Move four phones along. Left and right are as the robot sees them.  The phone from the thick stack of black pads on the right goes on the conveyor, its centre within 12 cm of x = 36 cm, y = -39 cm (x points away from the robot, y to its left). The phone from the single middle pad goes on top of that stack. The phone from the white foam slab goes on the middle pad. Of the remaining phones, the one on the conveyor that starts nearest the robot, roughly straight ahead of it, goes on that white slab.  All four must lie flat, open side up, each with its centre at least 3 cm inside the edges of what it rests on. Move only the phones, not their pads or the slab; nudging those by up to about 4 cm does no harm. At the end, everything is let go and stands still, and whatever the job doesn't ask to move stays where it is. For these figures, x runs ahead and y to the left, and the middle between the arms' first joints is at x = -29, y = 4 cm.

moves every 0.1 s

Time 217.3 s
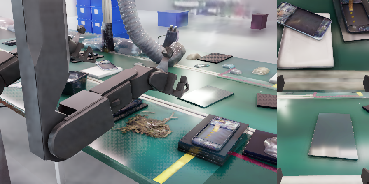C521 R530583478560540569575502434099e459577381 L442581553552563558576498435099e362577476

R500495486497500503500
R501491471493500506500
R505484470495500502500
R505484467495500502500
R501487465494500506500
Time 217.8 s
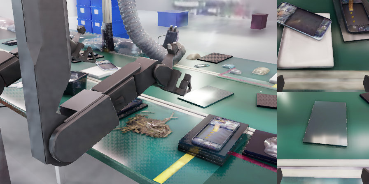C521 R530580468554553565576503435099e462575374 L442581553552563558576498435099e362577476

R503485462493501503500
R504484463493500503500
R502485463493499506500
R505485463492500504500
R505486463492500504500
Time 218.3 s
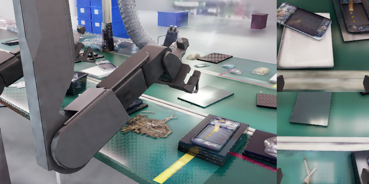C521 R531574451546568557577503436099e467570362 L442581553552563558576498435099e362577476

R503488463492499506500
R505488464492500504500
R507490464491499504500
R506491463490498506500e525471465
R508493467491500504500e525469465
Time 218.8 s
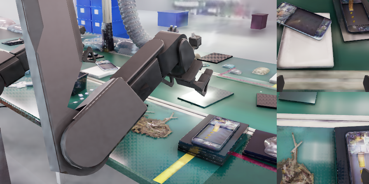C521 R534570434535581546578502438099e477560350 L442581553552563558576498435099e362577476

R507496471490499504500
R503499477492498506500
R508499477493499504500e522467474
R507502482495501503500e521466475
R506508482492500503500
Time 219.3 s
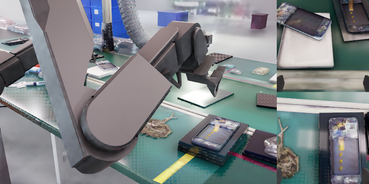C521 R536568424529588538580500440099e488546338 L442581553552563558576498435099e362577476

R502510488494499505500
R505509487494500504500e518472487
R505507489495500503500e521467485
R504509488493499502500
R504510492496500504500
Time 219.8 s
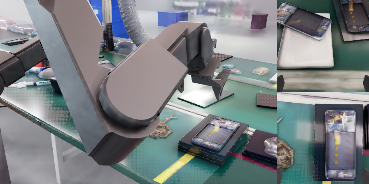C521 R538570421524592532581499442099e495536334 L442581553552563558576498435099e362577476

R504510492496500504500e516476494
R507507492496501503500e520469493
R505506490494500501500
R502507494
R500507496e501496498
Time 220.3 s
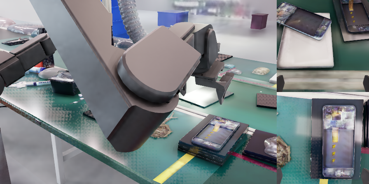C521 R539571420521593529582499442099e500528333 L442581553552563558576498435099e362577476

R501505496e501495498
R500505495
R500504495
R500503497
R500502498
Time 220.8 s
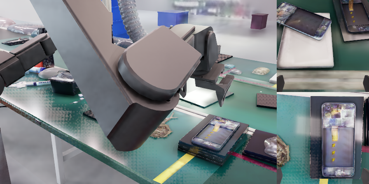C521 R539572419521594528581500442099e500527333 L442581553552563558576498435099e362577476

hold
hold
hold
hold
R511511501502499499500
R521522502504499497500
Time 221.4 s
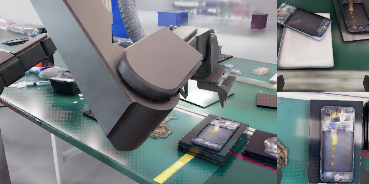C521 R542575420522593531582499443099e500528333 L442581553552563558576498435099e362577476

R518522498502501499500
R517520501503501499500
R520521506505499497500
R518524503503501498500
R513524500501502499500
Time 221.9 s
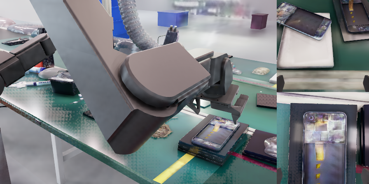C521 R550586420524590535582500443099e500531335 L442581553552563558576498435099e362577476

R507521502
R504519503
R502516503
R502513505
R502509505
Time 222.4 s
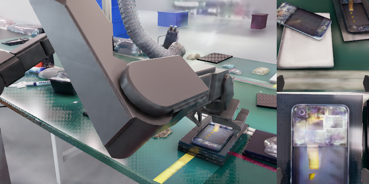C521 R551594419524590535582500443099e500534337 L442581553552563558576498435099e362577476

R502507505
R501505505
R501505505
R501502505
R501502505
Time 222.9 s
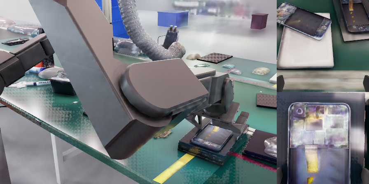C521 R551596419524590535582500443099e500535337 L442581553552563558576498435099e362577476

R500502504501499499494
R500502504501499499494
R500502503500500499488
R500502503500500500488
R500502502500500500488
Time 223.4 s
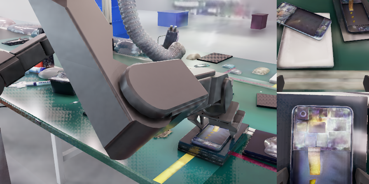C521 R551596420525590537583500444082e500535337 L442581553552563558576498435099e362577476

R501502501500500500488
R501502501500500500488
R500502500500501500488
R500502500500501500494
R500502500500500500494
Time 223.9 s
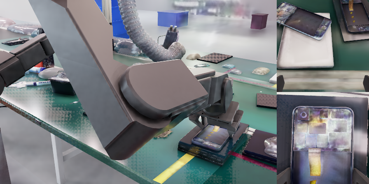C521 R551596421525590537583500444075e500535338 L442581553552563558576498435099e362577476

R500496500500500500494
R500491499500501500504
R500484500
R499477502
R498479505502498499500
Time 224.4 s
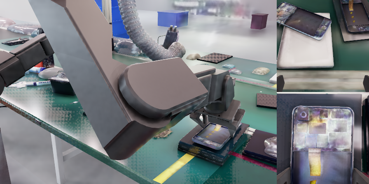C521 R552594419525591534581500441075e499535337 L442581553552563558576498435099e362577476

R499484506502497498500
R498489505502498499500
R497490505
R497491505
R498491505
R499493503
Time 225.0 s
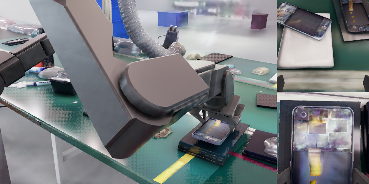C521 R552591420525590536582500443075e500534337 L442581553552563558576498435099e362577476

R499495502
R499498501
hold
hold
hold
R504496507500499500500
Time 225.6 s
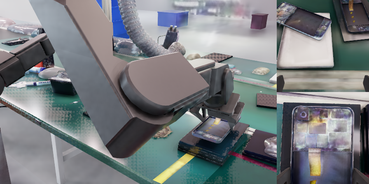C521 R551590420525590536582500443075e501534337 L442581553552563558576498435099e362577476

R508492514
R518490526501498499500
R523492532501497499500
R522497526
R521502525500500500500
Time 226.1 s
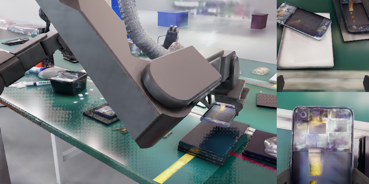C521 R558585432524589538585500447075e508535346 L442581553552563558576498435099e362577476

R520505528499499501500
R523505533500499501500
R518502522
R517504519499500500500
R518506524498498500500
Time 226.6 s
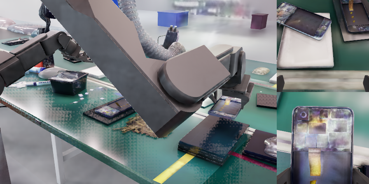C521 R565586444522590538587500451075e514538358 L442581553552563558576498435099e362577476

R523502535500499500500
R518500524
R517505520
R517512524499500501500
R514508524
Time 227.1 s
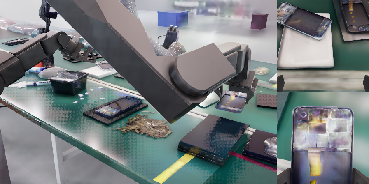C521 R573587457521589540588501453075e520540372 L442581553552563558576498435099e362577476

R516506524
R519512524498500499500
R521513532
R517513533
R516516525
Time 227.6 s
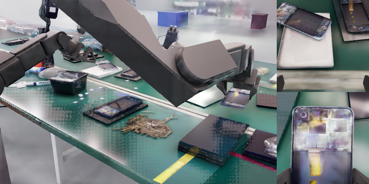C521 R581590470522589541588500453075e524540387 L442581553552563558576498435099e362577476

R511513512
R507514508
R507515510
R505512510
R502510508
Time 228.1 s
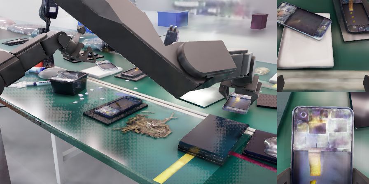C521 R583597473521589540588500452075e525539394 L442581553552563558576498435099e362577476

R503510505
R502511504
R501509506
R501507506
R502507505
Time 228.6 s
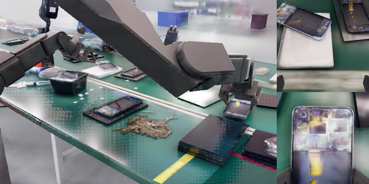C521 R584601474521589539588500452075e525539396 L442581553552563558576498435099e362577476

R502507504
R501507504
R500504505
R501500506
R501499506
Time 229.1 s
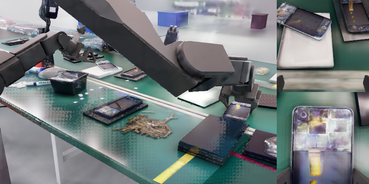C521 R584603473521590539588500452075e525539397 L442581553552563558576498435099e362577476

R501499506
R500499505
R500499506
R500499505
R501499502
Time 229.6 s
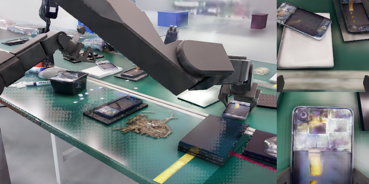C521 R584603475521590539588500452075e525539399 L442581553552563558576498435099e362577476

hold
hold
hold
R500500500500499500525
R500500499500499500525
R500492499500500500516 L503498505499496502500
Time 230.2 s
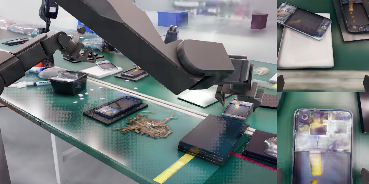C521 R584603475521590539588500453098e525539398 L442581554550564559577499436099e364577477

R499484498 L506497509497491503500
R496479501 L514491512497490501500
R494478501503498499500 L518490511497491500500
R483484497502496500500 L515494511496491501500
R476485495502495500500 L514496510496491502500
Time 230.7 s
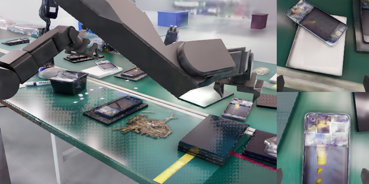C521 R580594474520590539589499455098e524540392 L444578560533570563589501454099e376578480

R469484495504493499500 L514496509496493501500e521496516
R465482496505492498500 L514496507497494500500e516496517
R462482495504492498500 L511496508498495502500
R474488497503494499500 L506498507499497502500
R473489498503495499500 L508496507499496500500
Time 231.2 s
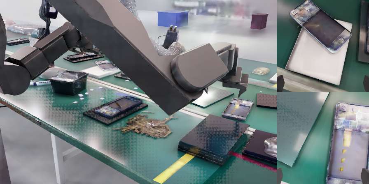C521 R568588472519588544593499463098e520543382 L446577563526573563593500462099e383576485

R468488495503495500500 L508498506498494500500
R458488494503493499500 L512496507497494500500e515494515
R472494496502496499500 L509496505498497500500e507495516
R472492498503496499500 L508495507500498502500
R468491495503498500500 L503498510498494502500
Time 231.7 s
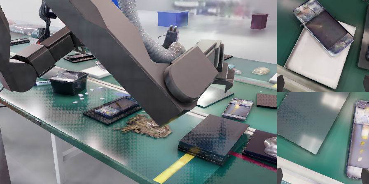C521 R555584471518586548594499467098e516546375 L448577565519576562596500471099e388575488

R457492493502496500500 L508496511498494501500
R469496495501496500500 L509495507499497500500
R471493497502498499500 L509498504498496500500
R468492495 L506500506497493500500e511494512
R455495494502498500500 L510498508496493499500e514492515
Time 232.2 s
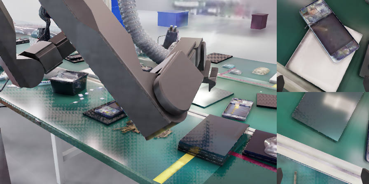C521 R541582468518585549594499467098e511549369 L450577568511578561598499483099e393572492

R467497498502497500500 L509495507
R467496499503498500500 L506497508499497501500
R465494497502501500500 L505499508498494501500
R452497496502500501500 L508498509498493501500
R465497499 L509496505498496499500
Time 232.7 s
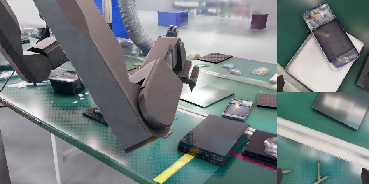C521 R527581466520584550594498465098e503554365 L452575572505580560600501491099e399569496

R465497499502498501500 L508499505498497499500
R464497496501502501500 L505500507497494500500
R450499496502501502500 L508499509497492500500
R462499499502498502500e489505496 L510496506499496499500e511492510
R466498498501499502500e492504497 L508499505498497499500e508492510
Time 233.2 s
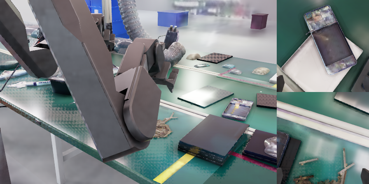C521 R512581464523584549591498460098e495560365 L454576574500582557600500501099e405566499

R466496495500502500500 L506501506498495500500
R455496497502502501500 L506499511498493501500
R461500499502499503500 L505496509499496500500
R465499497501500502500 L507499505498496499500
R466497494501504500500e481510501 L506503504498494499500
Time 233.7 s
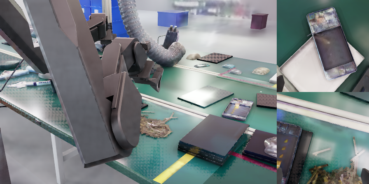C521 R501580463529583548588496453098e489564366 L454576578494583555599500511099e408564502

R452499497502502504500e474513503 L508502507498494500500
R462501497501499503500 L507499506499497500500
R473499498502501502500 L506499504500498500500
R477498496501503501500 L504501502500497499500
R472500497501501504500 L505501502e504494507
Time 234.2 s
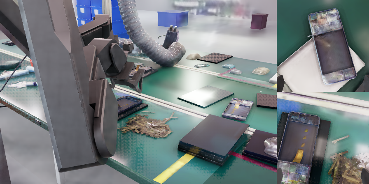C521 R488581462530583548586498449098e479569367 L455578580491584554598500517099e411561503

R477500497501501503500 L506498503499498499500e503494508
R484499496 L505496504
R483499498 L502496506
R485498497500501502500 L501497505501499501500
R486498497 L500498505
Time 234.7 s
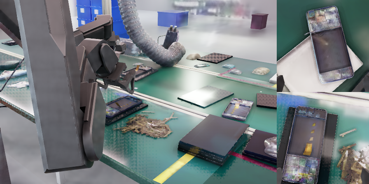C521 R482581462531583547585498447098e473571368 L457579580490584553598500519099e412560505

R485498498 L501497505501499500500
R487499496501501501500 L501496505
R490499496 L502496504
R491499497 L502495504e500496508
R494498498 L502496503e499496507
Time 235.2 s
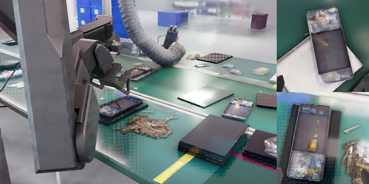C521 R480581461532583546584498446098e470572368 L457578580489584553598500520099e412560505

R495498498 L500495505
R495498498 L500496503
R495498498 L500498502
R496499498
R497499499
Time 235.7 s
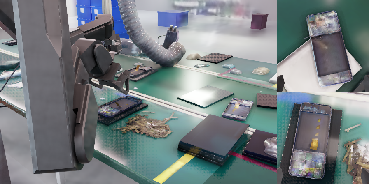C521 R479581461531583547584499446098e469572368 L457577581489584554598500520099e412559507

hold
hold
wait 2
R503509512500502500500 L501511509500494500500
R505517524500505500500 L502521519501489500500
R506520524498505500500 L504521514498491501500
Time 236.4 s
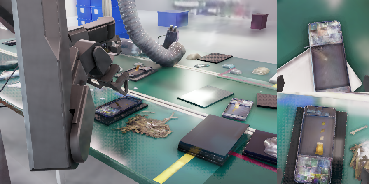C521 R478583466531583547582502443098e466574372 L456580588484582556595499530099e415555510

R510521526498505499500 L506523507496493501500
R512522528498506499500 L509528506497493500500e517479512
R509518521498504499500e488507522 L507521501497496501500e511485510
R509515513498503498500e489504513 L502515500498499503500
R509517506498504499500 L500518501500497501500
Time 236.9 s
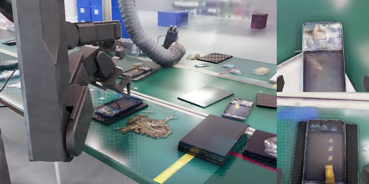C521 R480589476534582546579501438098e462577382 L457589593479582554592499538099e420548515

R506524504497502500500 L501522499498498500500
R505526503497502500500 L503521496497499500500
R504524500497502500500 L503518494
R502522499497501501500 L505516493
R502519498 L505513494
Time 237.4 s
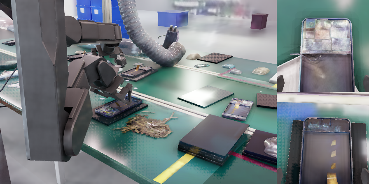C521 R481597478536582545578500437098e460577382 L456596594477582553591500541099e422545516

R503518497 L506511494
R502515497e494500498 L505509495e500497503
R502514496e494500498 L505507495e500497503
R501511497 L501502499
R502508498 L499503499
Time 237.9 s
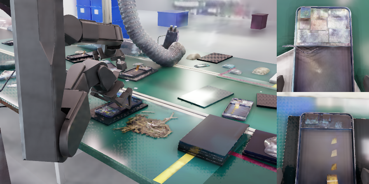C521 R481600477536582544578500437098e459577382 L458599592478583551592499540099e422544517

R503507498498501501494 L499502499500500501494
R503506498499501501494 L499502499500500500494
R502506498499500500488 L500502499500500500488
R502506498498500500488 L500502500500500500488
R502506498498500500488 L500502498499500500488
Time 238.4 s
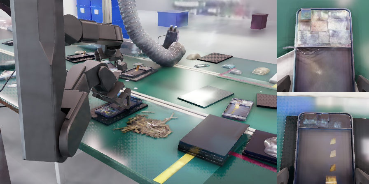C521 R482601477536582544577500437081e459577382 L458599592477582552592500540082e422544517

R502503499499500500488 L500502498499500500488
R501503499499500500488 L500501499500500500488
R501502499499500500488 L500502499500500500488
R501502500499500500494 L500502499500500500494
R501502500499500500494 L500502499500500500494
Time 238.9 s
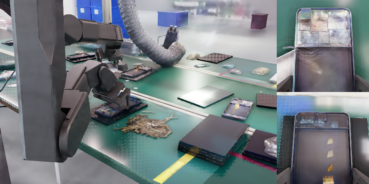C521 R482601477536582544577500437075e459577382 L458599592478583552592500540075e422544517

R500497500499500500494 L500497498500500500494
R501492500500500500504 L500491498499500500504
R501485500 L501484500
R501477500 L500480502503501501500
R502479503503500498500 L499486503503501500500
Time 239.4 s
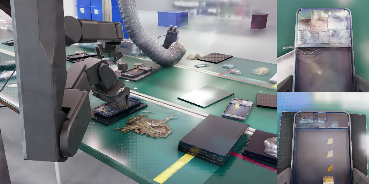C521 R481600475534585540577499436075e459577382 L459594592478584550592500540075e422544517

R503482505504500498500 L499494502
R503487505503500498500 L497500501
R504486506504500498500 L497500502
R503486506504500498500 L497500501
R503486506504500498500 L497500501
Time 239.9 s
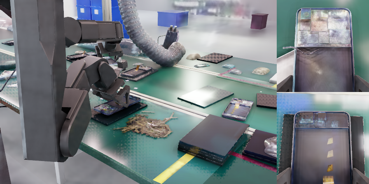C521 R481598476535585541577499436075e459577382 L459593592479584550592499540075e422545517

R503489505503500498500 L497500502
R501494503 L498500502
R500497501 L499499502
L500499500
hold
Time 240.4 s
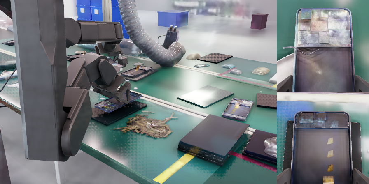C521 R482596476536583542577499436075e460577383 L458593592478583551592500540075e421545517

hold
hold
hold
R504495497 L502496497
R508490494 L505492495500501500500
R519485487500499500500 L510491491501503500500
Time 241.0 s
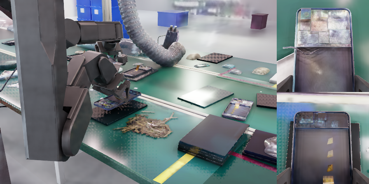C521 R482593476534584543578501437075e461577382 L458591591478583551592500539075e421546516

R529485480 L513492488501504500500
R530487480 L513496487500504499500
R526489481501500499500 L519497479500507499500
R526489480 L523495472500509499500
R529490478499500498500 L523496473500508498500e497510491
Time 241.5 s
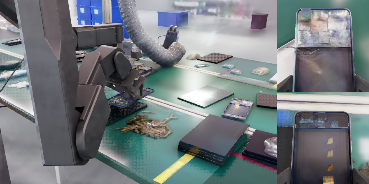C521 R495587467534583544579501438075e471573374 L463589583482583553595501531075e419551512

R527495478 L523496471500510498500e494511491
R525500479e513488476 L520492471502513500500
R523501480 L513495477502509499500
R523503476 L510499478501508499500
R524504474 L512496477500509499500
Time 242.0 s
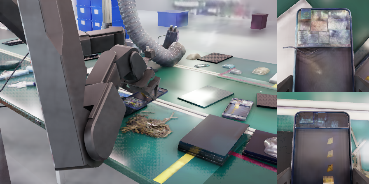C521 R505586460533583546579502439075e478568365 L470588571491583555599501514075e416556507

R533502467 L514495475501510498500e489508498
R521502477 L508497484501506498500e492503503
R519503479 L504497488502506500500
R522504477 L503497484501507500500
R533504467497501500500 L507499476500510500500
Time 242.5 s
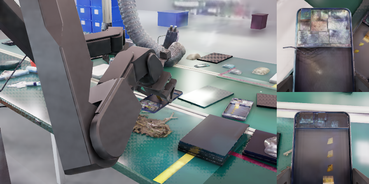C521 R516584451533582547580502440075e484561355 L475588561499583556600501500075e411560506

R524506475497501500500e512481479 L505500483500507499500
R523509475496502500500 L503498486501506499500e491503503
R525509473497501502500 L504496484501508499500e490502504
R535509465496502500500 L506497478501510500500
R526508474496502500500 L504501483499506499500
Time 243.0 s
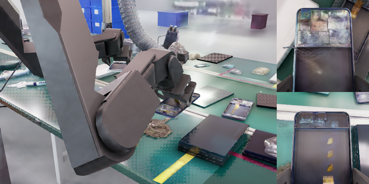C521 R528583442534581547580500441075e489551345 L477588552507582556599501487075e407563505

R522509475496502501500 L504500484500506499500
R525509473497501502500 L505498481500508499500
R536509464496503501500 L505498475500510499500
R527509472496503501500 L502500484500506500500
R524510474496503501500 L502499484501507500500e493502501
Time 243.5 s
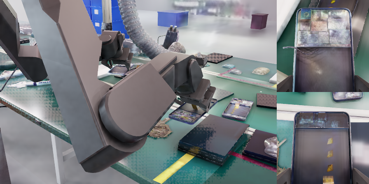C521 R538584434533582547581501441075e492544340 L479588542514582555597501474075e403565502

R526511473 L503498478501510500500e491503501
R528511469496503501500 L503499477500509499500
R526513471496503501500 L503501471499510499500
R520514477498502502500 L505500466499513499500
R516513479497503502500 L503499476500509499500
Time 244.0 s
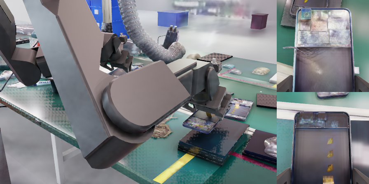C521 R548587426533582546581500441075e494539337 L480588528525582552590501456075e399568500

R513514481497503501500 L502500475499509499500
R511515485 L502499471500512500500
R509514484498502502500 L502499475499509499500
R507514485497502502500 L501501473499508499500
R505514488498502501500 L502500469499511500500
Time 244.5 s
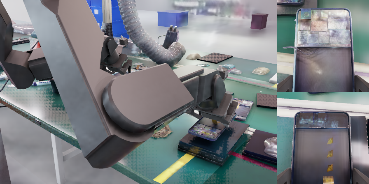C521 R550590425534582547581500441075e494539336 L481588517533582548582501442075e396570497

R505513489498502501500 L502500472499510500500
R503513489497502502500 L500500472499508499500
R503512491498502501500 L499500469500509499500
R503511491 L500500470499509500500
R502511492 L499501469499508500500
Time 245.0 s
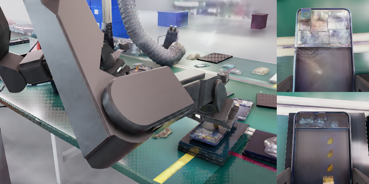C521 R551593424534582546580500441075e494539336 L481589502539582541571501430075e393572493

R502511492498501501500 L499498469500508499500
R502510492 L499499469499507499500
R503507492498502501500 L497501468499506500500
R503506492 L497500466499505500500
R503506493 L499499467498505500500e498507477
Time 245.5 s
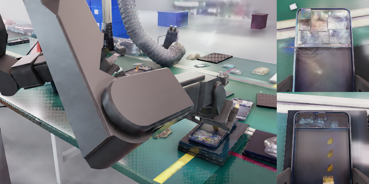C521 R551594424534582546581500441075e494539337 L479590489543582538563503423075e391574489

R503506493498501501525 L499501465498504499500e497508471
R502504494498501501525 L497502463497501499500
R502502496499501501516 L498502472
R501502497 L500503477497501500500
R501502498 L500503485
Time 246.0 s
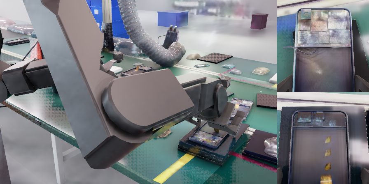C521 R551595422534583545580500440098e494539336 L477591477543583536562502421075e389577479

R500493498 L500507485e496504480
R499485498 L500510484e495504479
R496475496 L500512488
R492467497 L501513495
R493476500501498498500 L502509497
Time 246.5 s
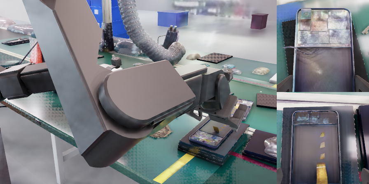C521 R551589419534584543579500439098e493536333 L476595472545582536561501421075e386578473

R493479501501498498500 L500511496
R492480498 L501511497
R491479497 L500511498
R493483499e494496494 L500509498
R493486500 L500508499
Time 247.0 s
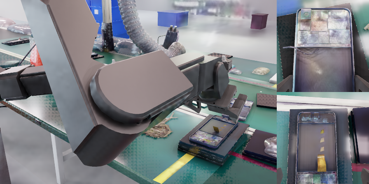C521 R549582417535584543579499439098e492533330 L476598471545582535561501421075e386578472

R493488500 L500507499
R491490500 L500507499
R491491499 L500507499
R492490500 L500507499
R492490500 L500507499
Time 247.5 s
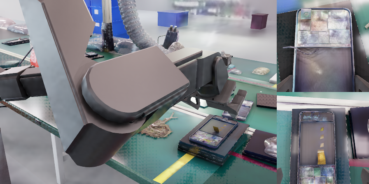C521 R548578415534583543579499439098e490532328 L477600471545582535561501421075e386578472

R493491501 L500506500e503499505
R494493502 L500505500e503499505
R495496502 L502502500
R495496503 L502502503
R496496503 L502502503
R496496503 L502502503
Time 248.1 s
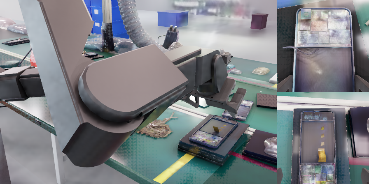C521 R547577415534583543579499439098e489531328 L476601470545583535562500421075e386578472

R496496503 L502502503
R497497502 L501502503
R498498501 L501501503
L501501503
L500501503
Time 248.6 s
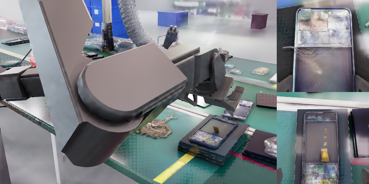C521 R546576415534583544580499440098e489531327 L477601471544583534561500421075e386578473

L500501501
L499501501
L500501501500500500525
L500501501500500500525
L499502499500500501517
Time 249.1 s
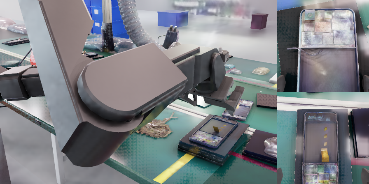C521 R546576415534583544580499440098e489531327 L477601472544582535562500421097e386578474

L499501497
L499501497
L499501497
L499501497
L499493498501500498500
L499484499502500497500
L498479502502500495500
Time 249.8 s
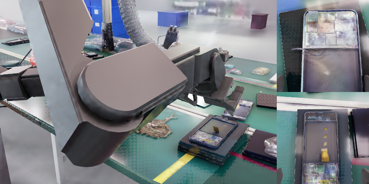C521 R546576415534583544580499440098e489531327 L476599472544582537562503421099e386578474

L498475504502500493500
L491469517503497492500
L486465526503496491500
L484467531503495492500
L484469534502494494500e483500507
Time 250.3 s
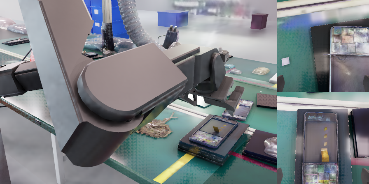C521 R546576415534583544580499440098e489531327 L470590482547577544565503424099e381578479

L487469533502494494500e485500503
L490476520500495494500
L487483517500497496500
L484482523500496497500
L481477533501494496500e483500498
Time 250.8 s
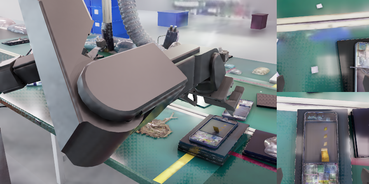C521 R546576415534583544580499440098e489531327 L465582494546574549570504429099e376577482

L489479523501496496500e488502489
L488482520498494495500
L490483520498496496500
L488479530500495496500
L489477538502495496500e495499504
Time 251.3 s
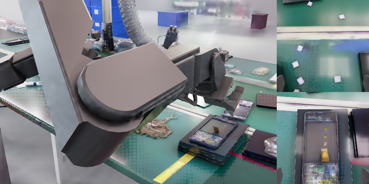C521 R546576415534583544580499440098e489531327 L459578507542575551575503434099e372577483

L494476541502495496500e500499503
L494479533500493495500
L501481531501496495500
L504482536502497495500
L500484534503496497500e506498507
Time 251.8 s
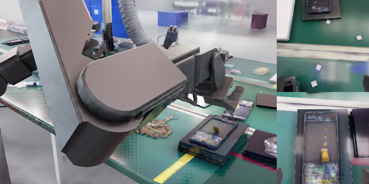C521 R546576415534583544580499440098e489531327 L458573523541573554579501439099e373576488

L502491533502496498500e508499504
L507495532500496497500
L509494526501498498500
L511491529502498497500
L514496531501498498500
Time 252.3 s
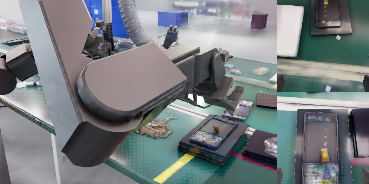C521 R546576415534583544580499440098e489531327 L461574536539573555581501442099e376574493

L511498531e515496510
L514498531e516496509
L518502528499498497500
L521501524
L523500525
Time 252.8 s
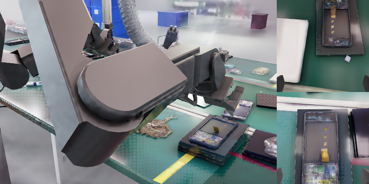C521 R546576415534583544580499440098e489531327 L468577551537573557583502444099e383571499

L524503524
L524505522
L516499514
L515498510500501498500
L516498509
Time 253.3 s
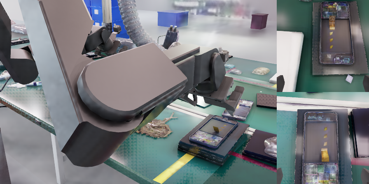C521 R546576415534583544580499440098e489531327 L475582559537574556582502443099e389569503

L516497511
L515495508
L514494506
L512494505
L511493504
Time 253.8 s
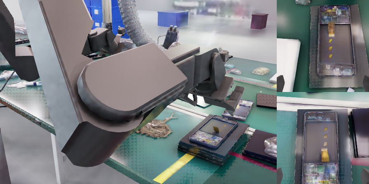C521 R546576415534583544580499440098e489531327 L479585563537574556582502443099e393567505

L511492504
L512491504501501497500
L512491504501501497500
L509490503501500497500
L507489500500500497500
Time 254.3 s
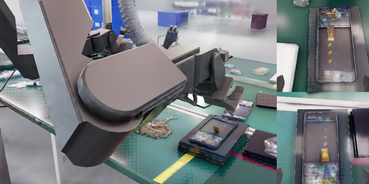C521 R546576415534583544580499440098e489531327 L481586565537574556582503443099e395566506

L507489499500500497500
L507488500501500496500
L507488500501500496500
L507488499501500497500
L506489499
L504492500
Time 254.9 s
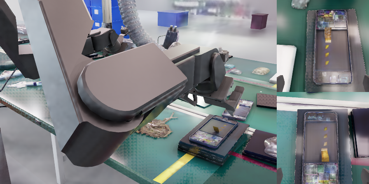C521 R546576415534583544580499440098e489531327 L482584565538573556582501443099e396566506

L502495500
L500497500
L501498500
hold
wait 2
L510507508
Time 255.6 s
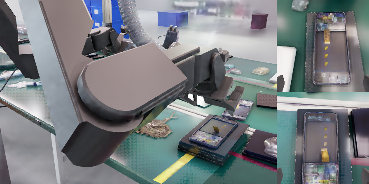C521 R546576415534583544580500440098e489531327 L483583566539572557582501443099e397565507

L520514517
L518517516
L513521515498499502500
L514525516498499502500
L511526513497499503500
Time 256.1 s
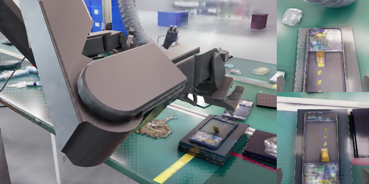C521 R546576415534583544580500440098e489531327 L493588574540571558582500443099e405560510

L508522509497500503500
L502524505498500502500
L499526503498499502500
L497525499497499502500e501496505
L498520499e500496505
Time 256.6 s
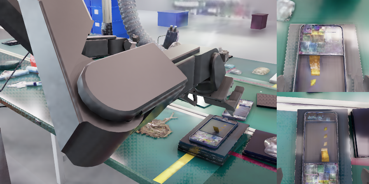C521 R546576415534583544580500440098e489531327 L496596575541572556582498443099e410557512

L497513502502501503500
L494513504
L494513502
L494512502
L495509502
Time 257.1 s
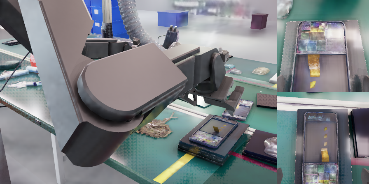C521 R546576415534583544580500440098e489531327 L496599576540572557582500443099e410556512

L496507502
L496505502499500501494
L497504501499500501494
L496504502500500501488
L496503502500500501488
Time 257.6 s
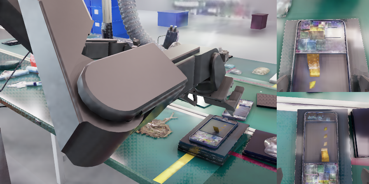C521 R546576415534583544580500440098e489531327 L496600576540572557582500442086e410556512

L496504502500500501488
L498503501500500501488
L497503500499500501488
L498502500500500501488
L498502501500500500494
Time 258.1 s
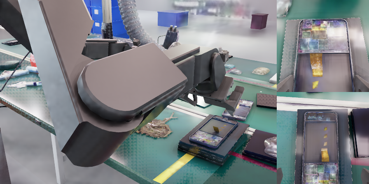C521 R546576415534583544580500440098e489531327 L496600576540572557582500442075e410556513

L498502501500500500494
L497497499500499501494
L496492498500500501504
L495484495e489504503
L493478494e485506502
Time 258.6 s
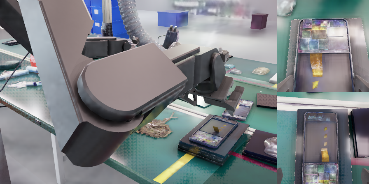C521 R546576415534583544580500440098e489531327 L494597575538574556582501443075e409556513

L497484493502501498500
L501494494
L501500495
L500501495
L500501495
L501501495
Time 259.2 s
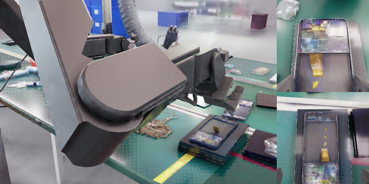C521 R546576415534583544580500440098e489531327 L493594575539573556582500443075e406557514

L500501496
L501500497
L502499498
hold
hold
L496493499500499500500
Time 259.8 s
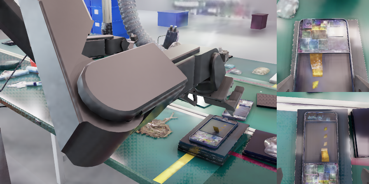C521 R546576415534583544580500440098e489531327 L493594574538573556582500443075e405558513

L492488497500498500500
L486485494501495499500
L477487495501493499500
L469491493501491499500
L464492493501488500500
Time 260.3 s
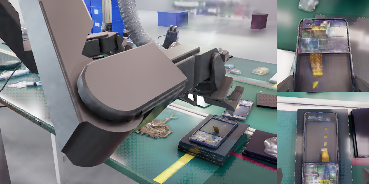C521 R546576415534583544580500440098e489531327 L482589570530573561589501455075e401562509

L471494495500488499500
L478495499501489499500
L480497504500488499500
L481501505499488499500
L477503510499486500500
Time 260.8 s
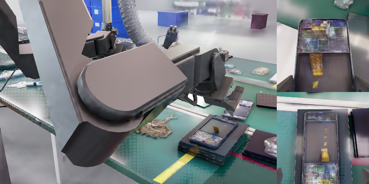C521 R546576415534583544580500440098e489531327 L470587572516572568597501476075e397565506

L477504511499485499500
L474504514498485499500e499498505
L471504516498486500500e496497508
L480502514499492501500
L483502514500494501500
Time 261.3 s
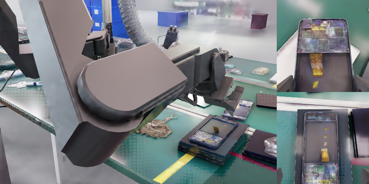C521 R546576415534583544580500440098e489531327 L459588575503573569600499496075e396565507

L485503513500493501500
L486509512500494501500
L489512512500496500500
L493510507498497500500
L495511504
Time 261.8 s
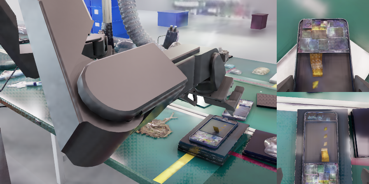C521 R546576415534583544580500440098e489531327 L455592579499572570600500502075e396565507

L498512503
L497513502
L499511501
L500511499
L500512498
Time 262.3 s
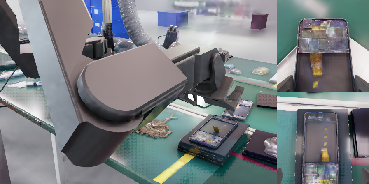C521 R546576415534583544580500440098e489531327 L454595581498571570600500503075e396565506

L500513498
L499513497
L499511497
L500509497
L500507497
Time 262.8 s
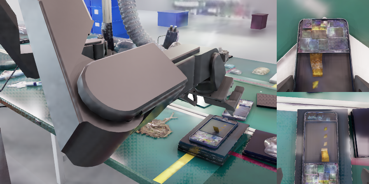C521 R546576415534583544580500440098e489531327 L454596581498571570600500503075e396566506

L500506497
L500506497
L500506497
L500505497
L500503499
hold
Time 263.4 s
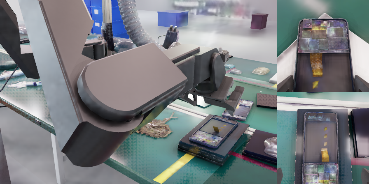C521 R546576415534583544580500440098e489531327 L454598580497573569600500503075e396566505

hold
hold
hold
L500500500501500500525
L500500500501500500525
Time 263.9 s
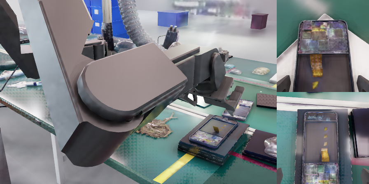C521 R546576415534583544580500440098e489531327 L454598580497572569600500503090e396566505

L500501499499500500516
hold
hold
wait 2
L500493499
L500486498
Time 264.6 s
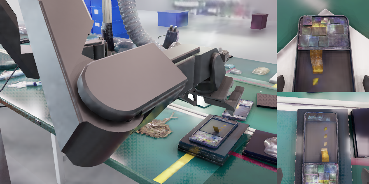C521 R546576415534583544580500440098e489531327 L454598579497574567600501504098e397566505

L502476497
L506470494503501499500
L507466490504501499500
L506464487503501500500
L508468484503501499500
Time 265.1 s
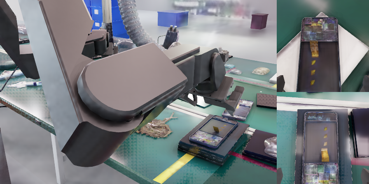C521 R546576415534583544580500440098e489531327 L456586572496574567600501504098e397565506

L509472485504501499500
L506484492
L504492498
L502496499
L502496500
L502496500
L502496500
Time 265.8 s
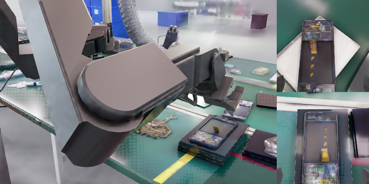C521 R546576415534583544580500440098e489531327 L458581569497573569600500504098e397565506

L501497500
L501498501
hold
hold
hold
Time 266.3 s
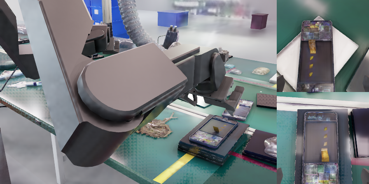C521 R546576415534583544580500440098e489531327 L458581569497572569600500504098e398565506

hold
hold
hold
hold
hold
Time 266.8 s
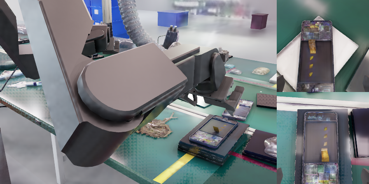C521 R546576415534583544580500440098e489531327 L458581569497572569600500504098e398565506

hold
hold
hold
hold
hold
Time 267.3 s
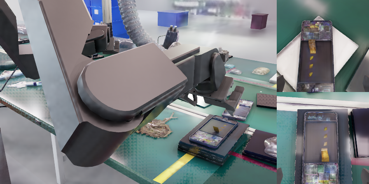C521 R546576415534583544580500440098e489531327 L458581569497572569600500504098e398565506

done
